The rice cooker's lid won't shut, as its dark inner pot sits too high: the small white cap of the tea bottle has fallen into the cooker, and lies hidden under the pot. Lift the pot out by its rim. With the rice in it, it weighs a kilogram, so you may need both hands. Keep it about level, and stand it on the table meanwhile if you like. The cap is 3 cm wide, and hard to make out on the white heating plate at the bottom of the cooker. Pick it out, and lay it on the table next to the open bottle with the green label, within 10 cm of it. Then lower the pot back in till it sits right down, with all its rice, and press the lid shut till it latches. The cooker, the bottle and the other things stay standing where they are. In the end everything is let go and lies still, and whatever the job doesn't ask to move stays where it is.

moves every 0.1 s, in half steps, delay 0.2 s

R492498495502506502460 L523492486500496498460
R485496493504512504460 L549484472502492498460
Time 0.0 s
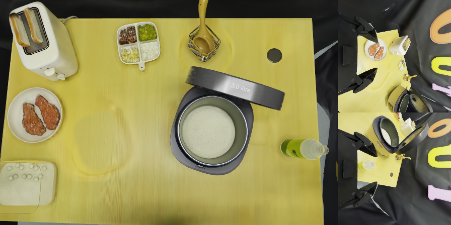C583 R608654246469557577593501536092e571635135 L363658248541558570587499451093e406636150

R475492488505520509460 L579474455502488498460e571498424
R471490485505524511466e467452429 L595470447502486496467e587488408
R464490481505526511481e491400387 L610472442498486498482
R459498470499528510490 L614472446498486498490
R448500471493528511500 L620474461494488497500e569416382
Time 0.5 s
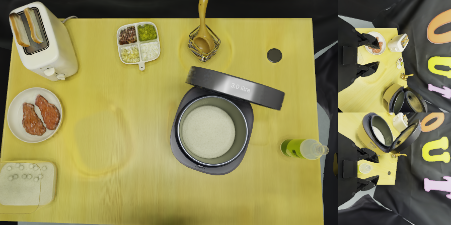C583 R602651245481549585598507519042e564628126 L382652238535556575592497460042e419632135

R442500474489528513500e501388428 L621480471490488495500e517336341
R437500484483520514500e521434464 L629502472478494496500
R435504490474512516500 L632510482474498496500
R445498505473504511500 L635506513477500492500e425448489
R454490518475498510500e627530558 L628508528477502492500
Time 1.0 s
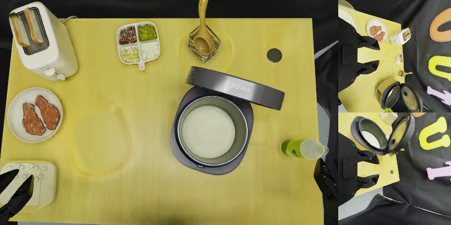C583 R589652240493559580598520494039e571608112 L412648233530562573595490470039e425615116

R466490525475494508500e654500569 L626522532470506495500e295496591
R466506517471492511500 L637528539466508495500e267498649
R464508519471490513500 L648532546464510495500e260482700
R464514517471490513500 L663540543456510494500e264458747
R460518514471488513500 L671550538452508494500e286434791
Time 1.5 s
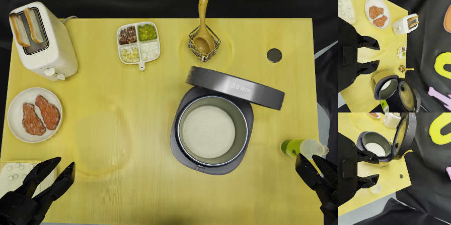C583 R577652244483575563595529491039e599608128 L435649243534567566594479473039e399610129

R458520514471488513500 L670566528446506497500e320388837
R451524513469490511500 L656578511447504505500e399426824
R442526515469492511500 L636582509453498512500e503546761
R437528508475496506500 L637576515458492514500e577620726
R439530504482500500500 L655572519460494514500e624648715
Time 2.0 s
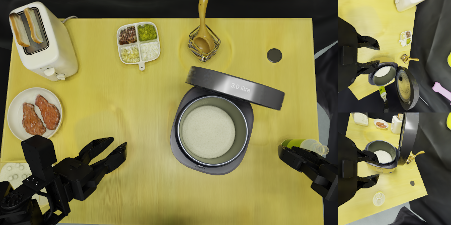C583 R565656248468586540592538490039e622595151 L467652253545574550589463474039e375609171

R442524497486500497500 L666560512466498515500e640638698
R452520494490500495500 L672544504475506514500e644610680
R472510493 L633524494485510511500e606566633
R489504493 L579508489493512505500e558526572
L525502494
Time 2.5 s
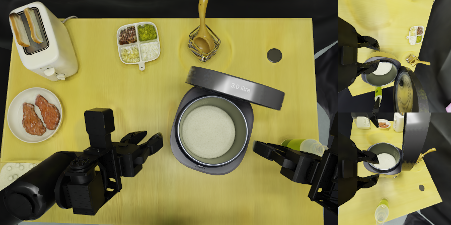C583 R554661249471590531592535485039e629587168 L491662257537585538593465487039e389627196

hold
hold
hold
R497518510 L509518509
R494538518 L518534518
R496554518 L526546523
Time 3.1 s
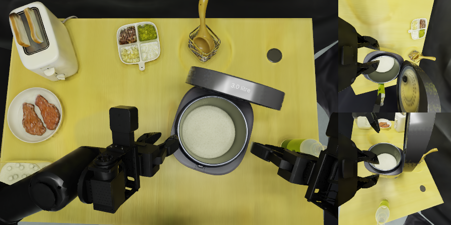C583 R553662250470590532592536485039e629586171 L494663257537585537593466484039e396630204

R495558516 L528548525e518504518
R493556513 L526548523e514502517
R491554511 L522548520
R491546507 L519540514
R494538503 L515532509
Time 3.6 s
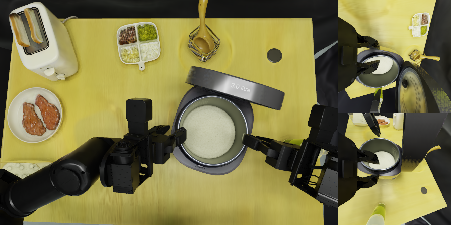C583 R551674255470590532592536485039e630580183 L500675263537585537593466485039e400632206

R498522500498500498461 L507516507500500500462
R502510496498500498461 L504504502500500500462
R502502498500500500470 L502498500500500500471
R502502500500500500489 L500500502500500500490
R504502500500500500492 L498500502500498500492
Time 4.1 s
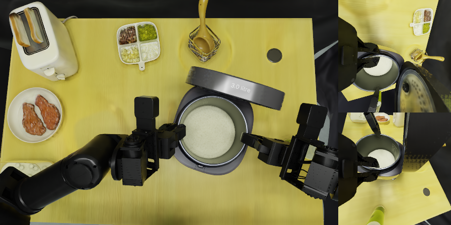C583 R549679256471590532592535485009e629577191 L503678264538585536593466484009e402633207

R504502500500502500492 L498500502500498500492
R504502500500502500492 L498500502500500500492
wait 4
R502476498502500498492 L498474500504500500492
R502448498 L498448500
R500428502508500497492 L496428502510498499492
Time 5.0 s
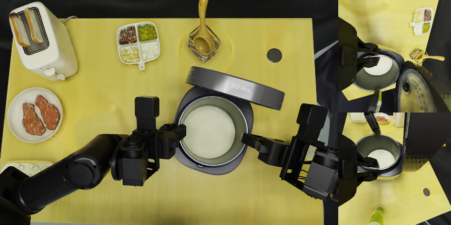C583 R550678255471590531593535485009e629578188 L503677263538585536592465484009e402633207

R500424504512502497492 L496424504512498497492
R496422502514502497492 L494426501515498495492
R496422502516502498492 L492426501515498495492e477478510
R496424498514500499492 L492426497512498497492e478474518
R497428494510500499492 L493428493510500499492
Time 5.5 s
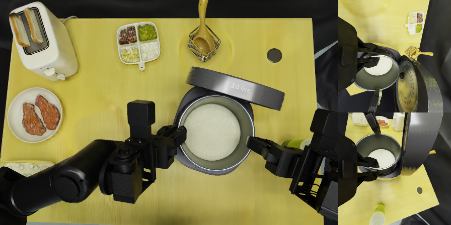C583 R549661253474589538594533488009e630584176 L502661261540581543591464482009e400631208

R495432489 L489434485506498499492
R490436483502498500492 L484436476502496500492
R465452489500496500492 L460450482500494502492e457454510
R442464501500496500492 L437462490500494502492e426430497
R421480505496494500492 L414476500498494502492
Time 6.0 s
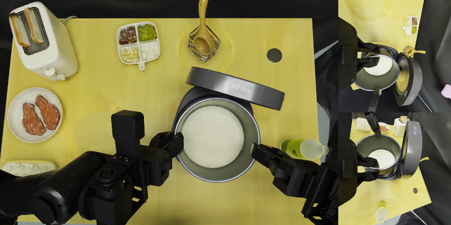C583 R546646249473588540594534489009e628584175 L499646256540580544592464483009e394624209

R413488508496494500492 L407486505498494502492
R412494516498494500492 L406490515500494502492
R416498518498492500492 L408492519500496504492e423390445
R424498523498494500492 L415494526
R429498527 L421496531
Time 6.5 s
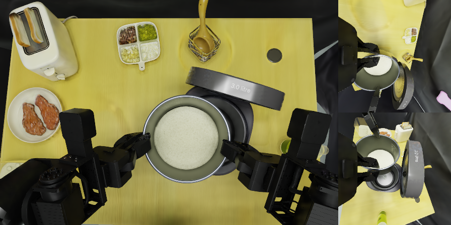C583 R525643252471589535593534491009e623564204 L478643257538582543592464487009e375603201

R427500529500496500492 L421498533500496502492
R425500531 L419500532
R412498538 L406500539500494504492
R400498541498496500492 L392500542500494504492
R387498546e408536582 L381500547500494504492
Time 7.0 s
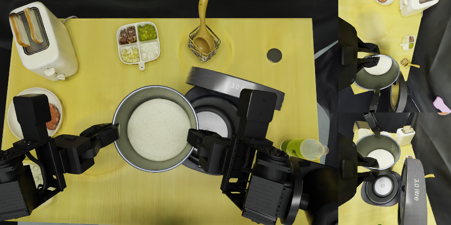C583 R506644259470589534594534492009e605556229 L459643263538582542592464488009e366577189

R381498549500496502492e409554574 L375500548498494504492
R383520545 L377522547498494504492
R391538546498498504492 L385540545500494504492e504474498
R423572531e430574536 L417576530e501506512
R452594520e454590522 L444598519
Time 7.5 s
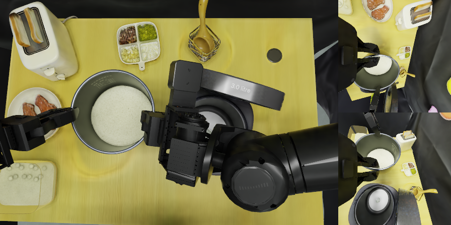C583 R479648270469590531594534495009e583564246 L431647274536583542593465491009e366563183

R480614502 L476618504
R494618499 L490622499
R502616498 L498618500
R504614498 L500616500
R504590500e491562493 L500592500
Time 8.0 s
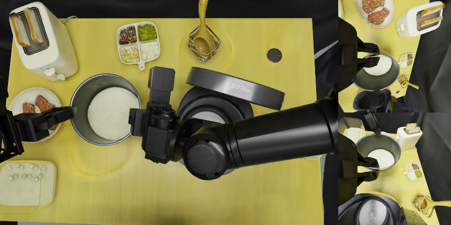C583 R472674273468590531594535495009e572581250 L425673276534584543594466492009e366574187

R504568500e495554491 L498570500
R500546502 L498546504
R500534502 L498536504
R502516502 L498518504
R502504502 L498506504
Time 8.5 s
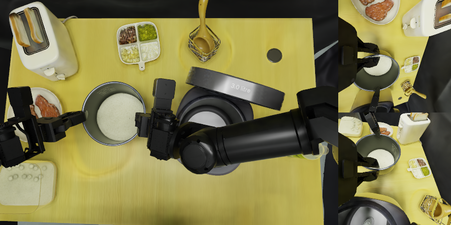C583 R472690272468590530594535495009e569591249 L425690276534584542594466492009e366587189

L498502504
L496502504
L496500504
L496500502
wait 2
R500500502500500500532
R500500502500500500532
R509472493500500500528
R518446482500500500512 L506500499
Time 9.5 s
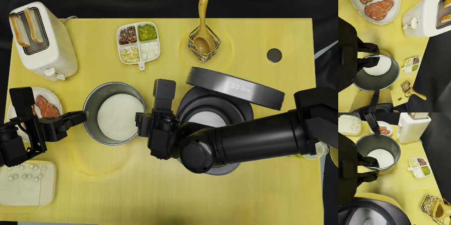C583 R473691273469590531594535495028e570591249 L424691277534584543594466493009e367588189

R532426475501494492512e538460500 L506500499
R543422468500488482509e532448501 L506500499
R568430460501480472507 L504500498
R591442454499476466500 L504500498
R611468452497478468500 L504500498
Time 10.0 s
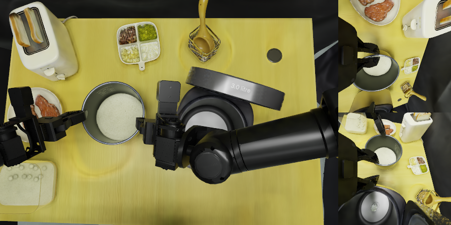C583 R484676265479594528598521502047e577582248 L424691277533584543594466493009e367588189

R615484455497480472500 L504500498
R621502453492484473500 L504500498
R619508455490486475500
R600514465490490481500
R579516475489494485500
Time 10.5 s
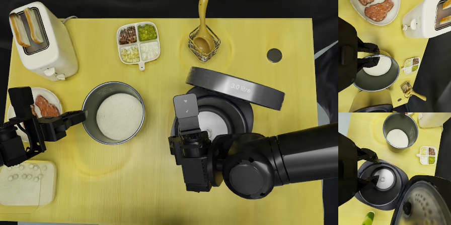C583 R513673253500598521598496519048e588570245 L424691277533584543594466493009e367588189

R541510488495496493500
R514502497
hold
hold
hold
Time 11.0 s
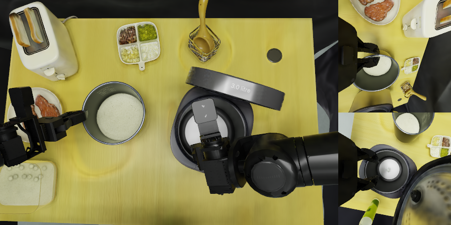C583 R523675250506598517597490522048e594568241 L424691276534584543594466493009e367588189

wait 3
R507526509500498504500
R517552516501496508500
R524574518501498508500
R523582516501498508500
R515586515
R511586511
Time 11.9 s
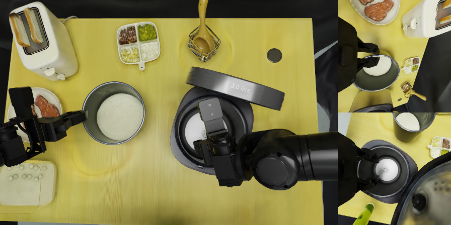C583 R525687254498598519597497526048e595573240 L424691276534584543594466493009e367588189

R501578510
R501574510
R499544506
R502516500
hold
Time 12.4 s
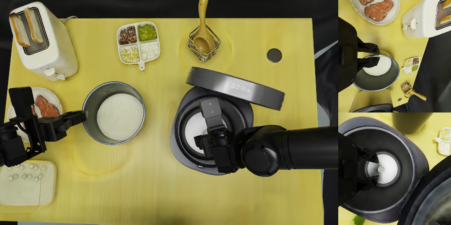C583 R527705256498598518597497525048e592582242 L424691276534584543594466493009e367588189

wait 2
R498514504
R497528506
R500532504
R502530502
R502528504
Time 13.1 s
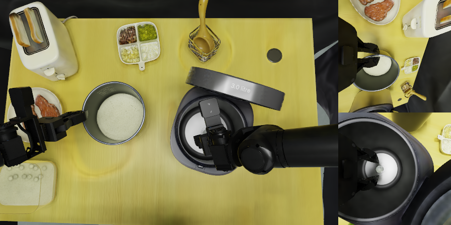C583 R526709257498598518597498525048e590585243 L424691276534584543594466493009e367588189

R502528502
R500516502500500500462
R500506500500500500462
R500500500500500500470
R500500500500500500481
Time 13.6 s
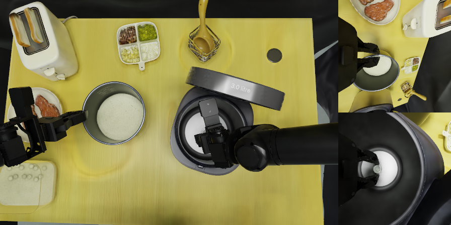C583 R527713258498598518597498525030e589587243 L424691276534584543594466493009e367588189

R500502500500500500481
R500502500500500500481
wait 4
R501470494
R501438488
R499408486
R497394486
R500390484
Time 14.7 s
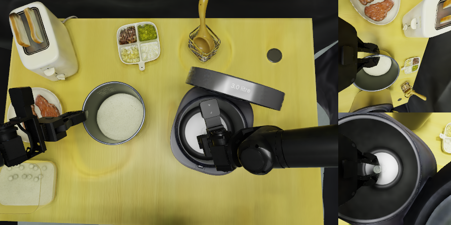C583 R527703256498598518597497525030e593582241 L424691276534584543594466493009e367588189

R502390484
R525396470504504498490
R548402458509508495490
R572418440511512493490
R583426433513514493490e595496392
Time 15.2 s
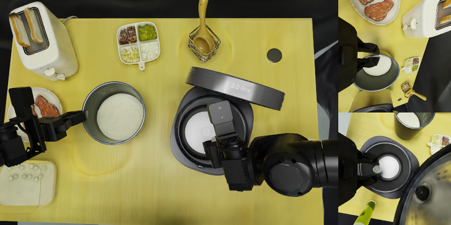C583 R533678249501598521597494522030e605570231 L424691276534584543594466493009e367588189

R597450429511516493490e599516367
R601470431511516493490
R598524445507516495490
R588568462502514498490
R580602477496514500490
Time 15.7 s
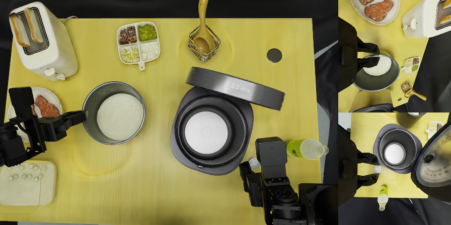C583 R556669235511594531599486509030e625573204 L424691276534584543594466493009e367588189

R571614489494514501490
R573616495496512500490
R577614493498512498490
R586602488500514496490
R596590483502514496490
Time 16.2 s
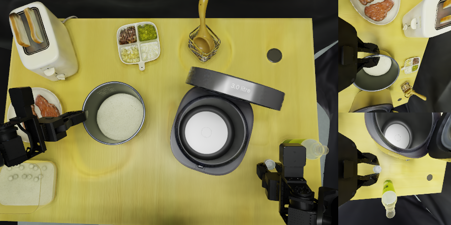C583 R575695234513595530599487498030e629581190 L424691276534584543594466493009e367588189

R574582483502512496490
R547578486500508496490
R515564487
R507552489
R501528494
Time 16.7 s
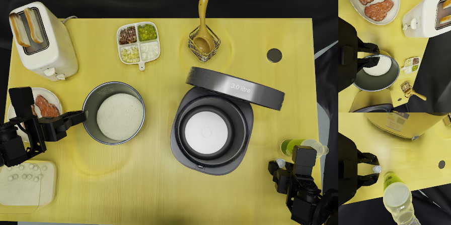C583 R589715232518594531598485490030e627584197 L424691276534584543594466493009e367588189

R498510496
hold
hold
hold
hold
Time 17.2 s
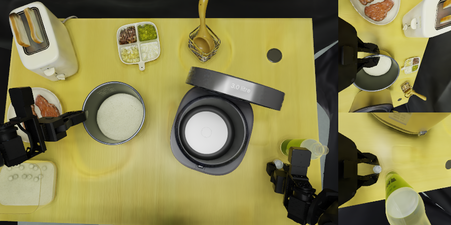C583 R589719231518594530598485490030e625586202 L424691276534584543594466493009e367588189

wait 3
R500500500500500500516
R500500500500500500516
R500498500500500500514
R500496500500500500506
R500468502
R500440500
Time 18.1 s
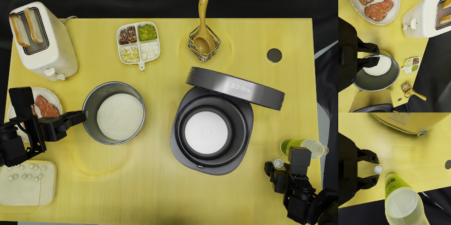C583 R589718232518594530598485490044e626586199 L424691276534584543594466493009e367588189

R476418516502502504500
R453408530501502508500
R434398540501500512500
R427394545503498512500
R421392545503498510500
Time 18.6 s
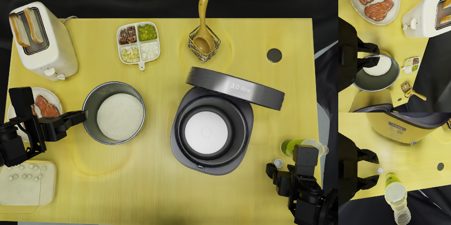C583 R582700232515595526599487491044e629581187 L424691276534584543594466493009e367588189

R420394539501498508500
R415398532501496506500
R413402530503496506500
R406410521504494504500
R402416519504494502500
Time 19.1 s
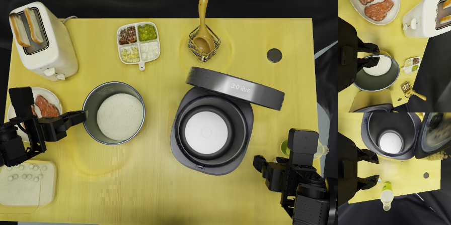C583 R562675240508596526599494491044e627576194 L424691276534584543594466493009e367588189

R392428514502494502500
R386438513502496504500
R378458515503494506500
R372472518503494508500
R371496524503496510500
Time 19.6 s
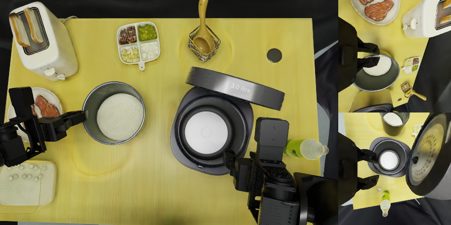C583 R536658245504596528600498492044e612564223 L424691276534584543594466493009e367588189

R374512534505498515500
R380532537500498518500e410526562
R386542541500498520500e423534547
R395550552502500520500
R399558551500500522500
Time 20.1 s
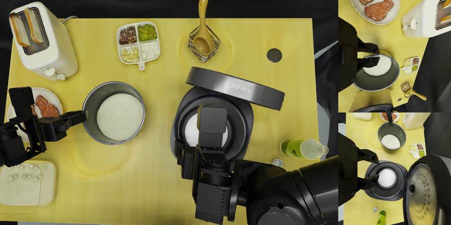C583 R505662253491595530599512494044e589568243 L424691276534584543594466493009e367588189

R405564553500500522500
R406566555500500522500
R423564549500500518500
R438562542500500516500
R459562530499500508500
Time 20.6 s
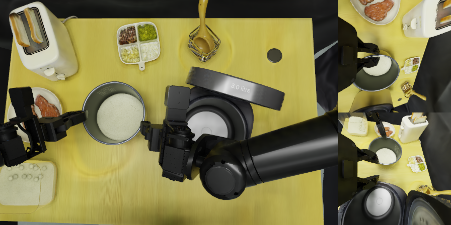C583 R480677267472591531595531495044e576580249 L424691276534584543594466493009e367588189

R476562524
R482552516e480544496
R489546513e487544493
R493528505500502502460
R496508502500500502460
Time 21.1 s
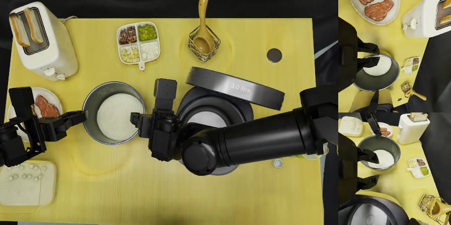C583 R473690272469590531594534495044e570590249 L424691276534584543594466493009e367588189

R500500502500500500464
R502500502500500500483
R504502502500500498492
R504502502500500498492
R504502502500502498492
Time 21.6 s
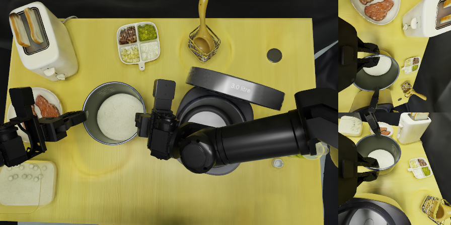C583 R472691272468590530594535495009e569593249 L424691276534584543594466493009e367588189

R504502502
R504502502
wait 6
R502470502 L500470500
R502440502 L500438500
R497400506 L493402507
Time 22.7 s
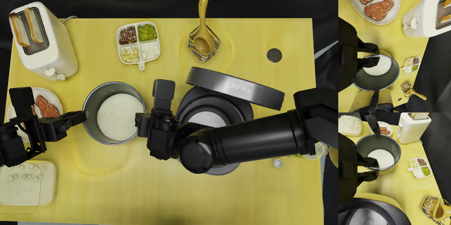C583 R473690272469590530594534494009e569590249 L425690275535584542593465493009e366585188

R495378510 L491382513
R495372508 L491374511
R495372508e528454497 L491374511
R508376503e539460492 L503380506
R518380496 L516382503
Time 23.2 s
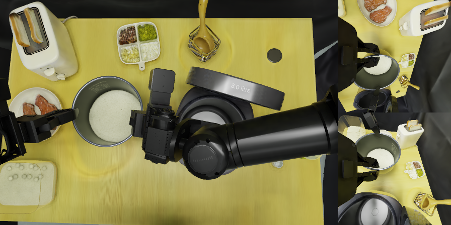C583 R473664272470591530594533494009e576580249 L426663275535584541593464493009e366569186

R552402481504502502492 L549406491504504502492
R577422469506504503492 L576426485506506503492e506468499
R599456455504506500492 L597462471504508500492e501500512
R607478452504506500492e607504436 L604482468506508501492
R611492448504506500492e610510422 L610496466504508500492
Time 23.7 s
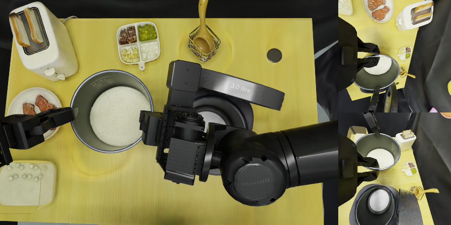C583 R488644266470590532594534492009e592572241 L441643271536584541593465490009e367565185

R611496448502506500492 L612498464504508500492
R605496454502506500492 L603496472504506498492
R596494461504508500492 L597494477504506496492e546676549
R590494466504508498492 L590492482504506498492e553626553
R586496466502506498492 L586494480504504498492
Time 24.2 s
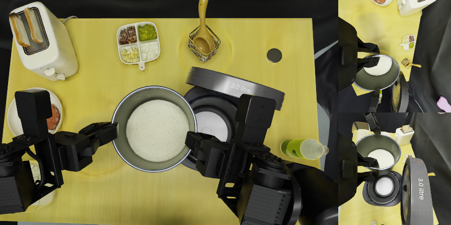C583 R514643254471589536593535488009e616574219 L467643261539583540592465483009e370595194

R585498474504506498492 L586496486506504499492
R586500478504508498492 L587498490506504499492
R584500486504506498492 L585500498506504499492e562546562
R581502494506506499492 L580502502506504499492e556528562
R572508505508506501492 L569508511506504501492
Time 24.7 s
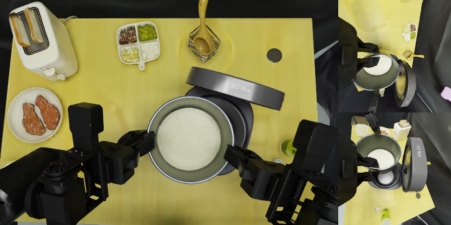C583 R535644247475589539593533484009e629576188 L489644257542581541591464478009e385617206

R565514510508506499492 L563516516506504501492
R542524520506504499492 L542528524
R522534526 L521536528504502500492e503492512
R510538521 L506540525e487482507
R505538515 L500540518
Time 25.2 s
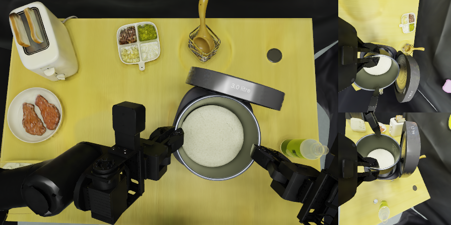C583 R548650249476587543592534483009e630578169 L502649261543579543590465474009e395623215

R503536510498500500492 L499540512498498502492
R501536510 L499538510496498502492
R501536510496500502492 L499538512496498502492
R501536510494500501492 L499536512494500503492
R503538510494500501492 L499542510494500503492e503496508
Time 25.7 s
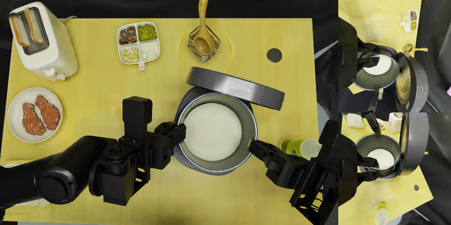C583 R549659252476588541592534482009e630579175 L503659263543580541590465475009e395622215

R503542510494500501492 L499544510494500503492e503496508
R501548508494500501492 L497550508494498503492
R501552508496500502492 L497552510494498503492
R501554506 L497556506
R500556502 L498558504
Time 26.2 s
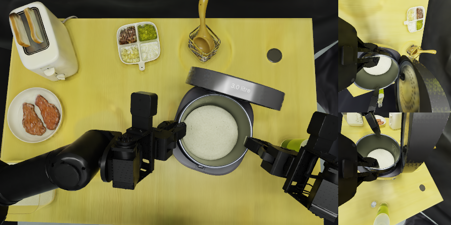C583 R549671253474590536591535479009e630579182 L503670265541584536591465477009e396623215

R500544500 L496548502
R500534500 L496536502
R500516504 L496518504
R500504504 L498506504
R499496506 L497500506
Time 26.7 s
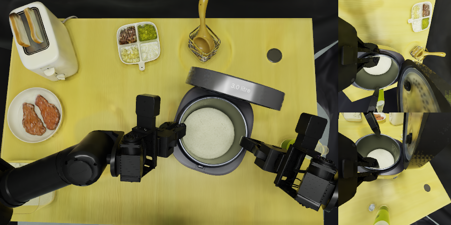C583 R549681253474590535591535479009e629581187 L503681265541584535591465478009e397625213

R499496506 L497498506
R499496506 L497498506
R499496506 L497498506
R500496504 L497498506
R500496504 L497498506
R498498504 L498500504
L498500504
L498500502
hold
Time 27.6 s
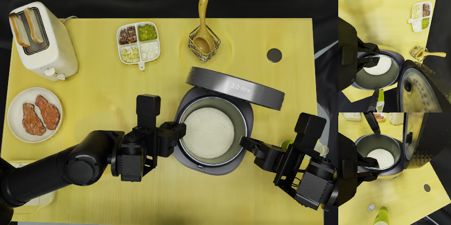C583 R549681253474590536591535479009e629581188 L503680265541584536591465478009e397626213

hold
R500498500500500500514 L498500502500500500514
R500498500500500500506 L498500502500500500506
R500498498500500500512 L498498500500500500511
R497500494498498502507 L505498494500502498506
R497498494498498502515 L503498492500502500515
R499496494498500500512 L499498494500500500513
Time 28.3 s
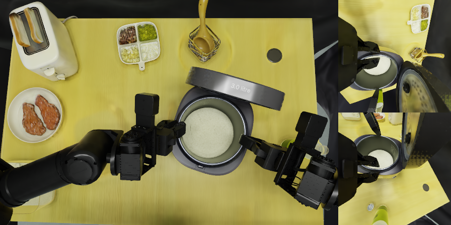C583 R550681254474590536592534479019e629581186 L502680266541584536591466478019e396625213

R509472485500500500509 L487472487500502500509
R515448473 L476450482
R539438474 L473438532506510497470
R554440477 L477438578511516493469
R572444481 L471436618511516493478
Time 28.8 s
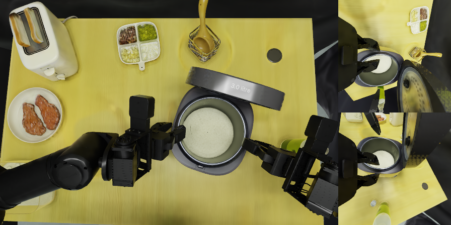C583 R554673250474590535592534480031e629579176 L500672264543583535590464473023e394621215

R574444481 L474434622509516493500
R574452485 L480426625507516493500e521460558
R565456488 L489420615503516492500e536460566
R537476493 L510408607499514492500
R512492499 L522404603497514494500
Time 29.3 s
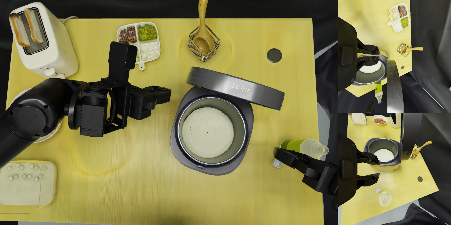C583 R571660244474590535592534480031e627578155 L495656292554578531581460457000e397608228

R496500496 L557404574492520501500
R494500495 L579410552489520507500
R496500496 L606424508491524515500
R496500496 L611446478490526521500
R496500496 L598468463492526521500
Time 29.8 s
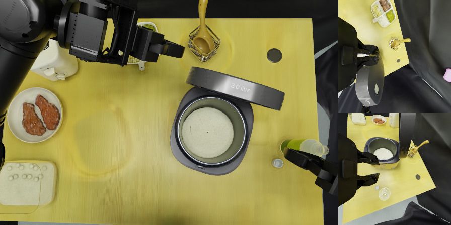C583 R573659245475590536592534479031e626577152 L509634307556581516575459448000e418590247

L578478465496518520500
L536492481499508512500e552452505
L513500493499504506500e514474501
L491506505
L496504500
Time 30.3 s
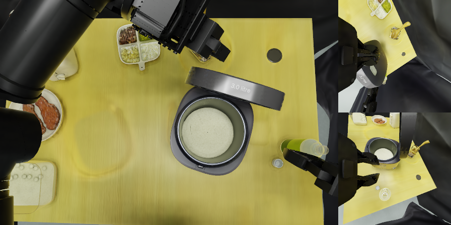C583 R573659244474590536592535479031e626577152 L525629300547588506571466439000e440576253

L500502496
hold
hold
hold
L491506471
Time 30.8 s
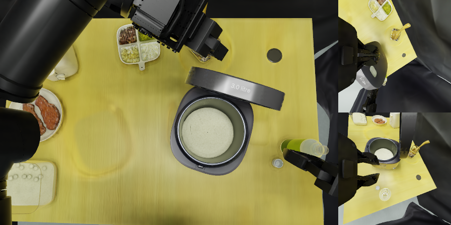C583 R573659244474590536592535479031e626577152 L525629300546588505572466439000e437576253

L483512444
L470524417
L467524404
L466532394
L468538396
L469548401
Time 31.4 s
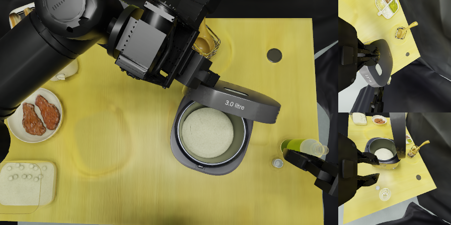C583 R573659244474590536592535479031e626577152 L519633282547588507572466440000e421584250

L471556403
L474566411
L476572415
L477580426
L479588430
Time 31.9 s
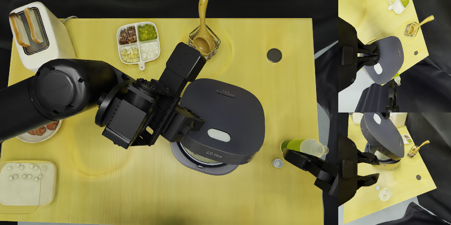C583 R573659244474590536592535479031e626577152 L513646261547588507572467439000e406595241

L483586442
L487580451
L491562467
L494548475
L497526488
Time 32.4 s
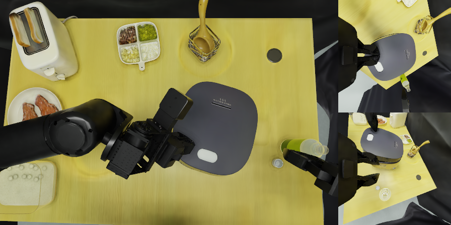C583 R573659244474590536592535479031e626577152 L509665250547588506572466439000e400605234

L495516489
L495512491
L495510491
L495510491
L495510491
L495512491
L495512491
L495514491
L495516491
L495516491
L495518491
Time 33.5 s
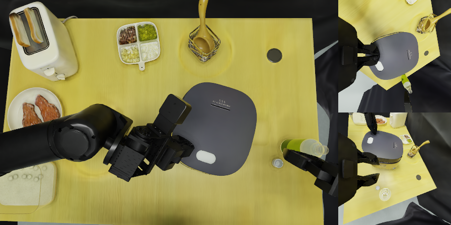C583 R573659244474590536592535479031e626577152 L509667249547588507571466439000e399607232

L495518491
L495518493
L495518493
L495518493
L495516493
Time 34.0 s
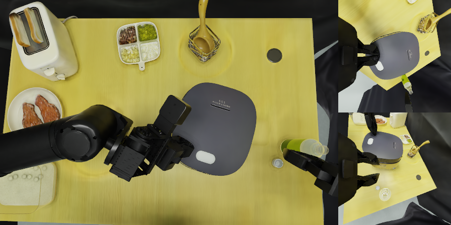C583 R573659244474590536592535479031e626577152 L509669249547588506571466439000e399608232

L494516495
L494516495
L494516495
L496516496
L496516496
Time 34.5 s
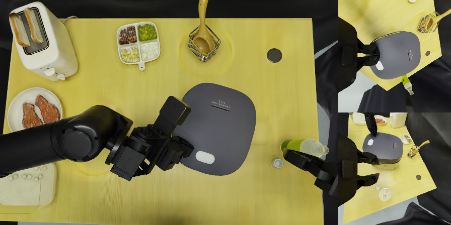C583 R573659244474590536592535479031e626577152 L509671249547588506571466439000e399609232

L494518497
L500500500500500500500
hold
hold
hold
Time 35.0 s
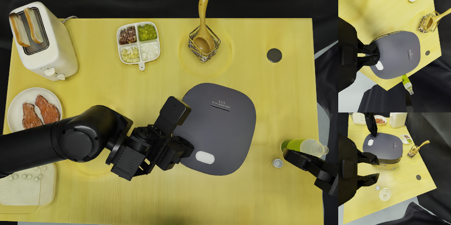C583 R573659244474590536592535479031e626577152 L510670249548588506571465439000e399608231

L496480500
L496456502
L475442510502500498540
L450442515502500498540
L430450518502500500540
L426452519502500498535
L432460518502498498523
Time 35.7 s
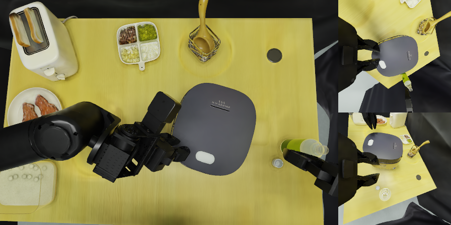C583 R573659244474590536592535479031e626577152 L501660249547588505571465439037e393602230

L442466517502498500514
L471480507502500500505
L491490505
L502496500
hold
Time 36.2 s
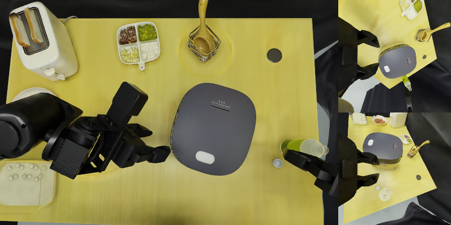C583 R573659244474590536592535479031e626577152 L490654251547588505571466439059e385595225

hold
hold
hold
hold
hold
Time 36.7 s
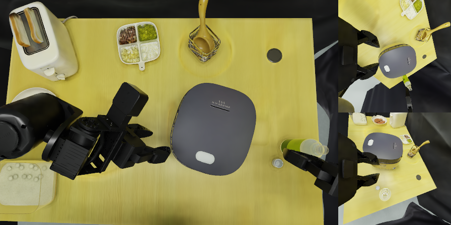C583 R573659244474590536592535479031e626577152 L490654251547588505571465439059e385595225

hold
hold
hold
hold
hold
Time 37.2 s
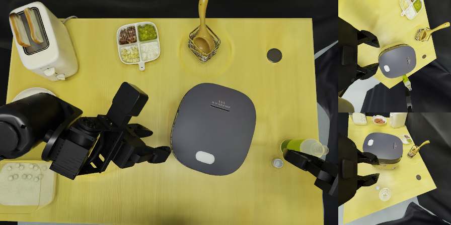C583 R573659244474590536592535479031e626577152 L490653252548588506571465439059e385595225

hold
hold
hold
hold
hold
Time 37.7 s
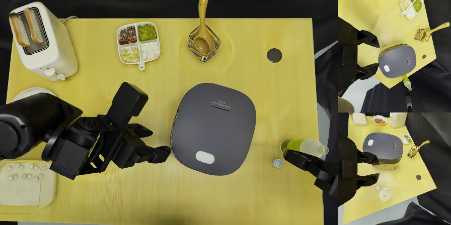C583 R573659244474590536592535479031e626577152 L490653252548588506571465439059e385595225

done
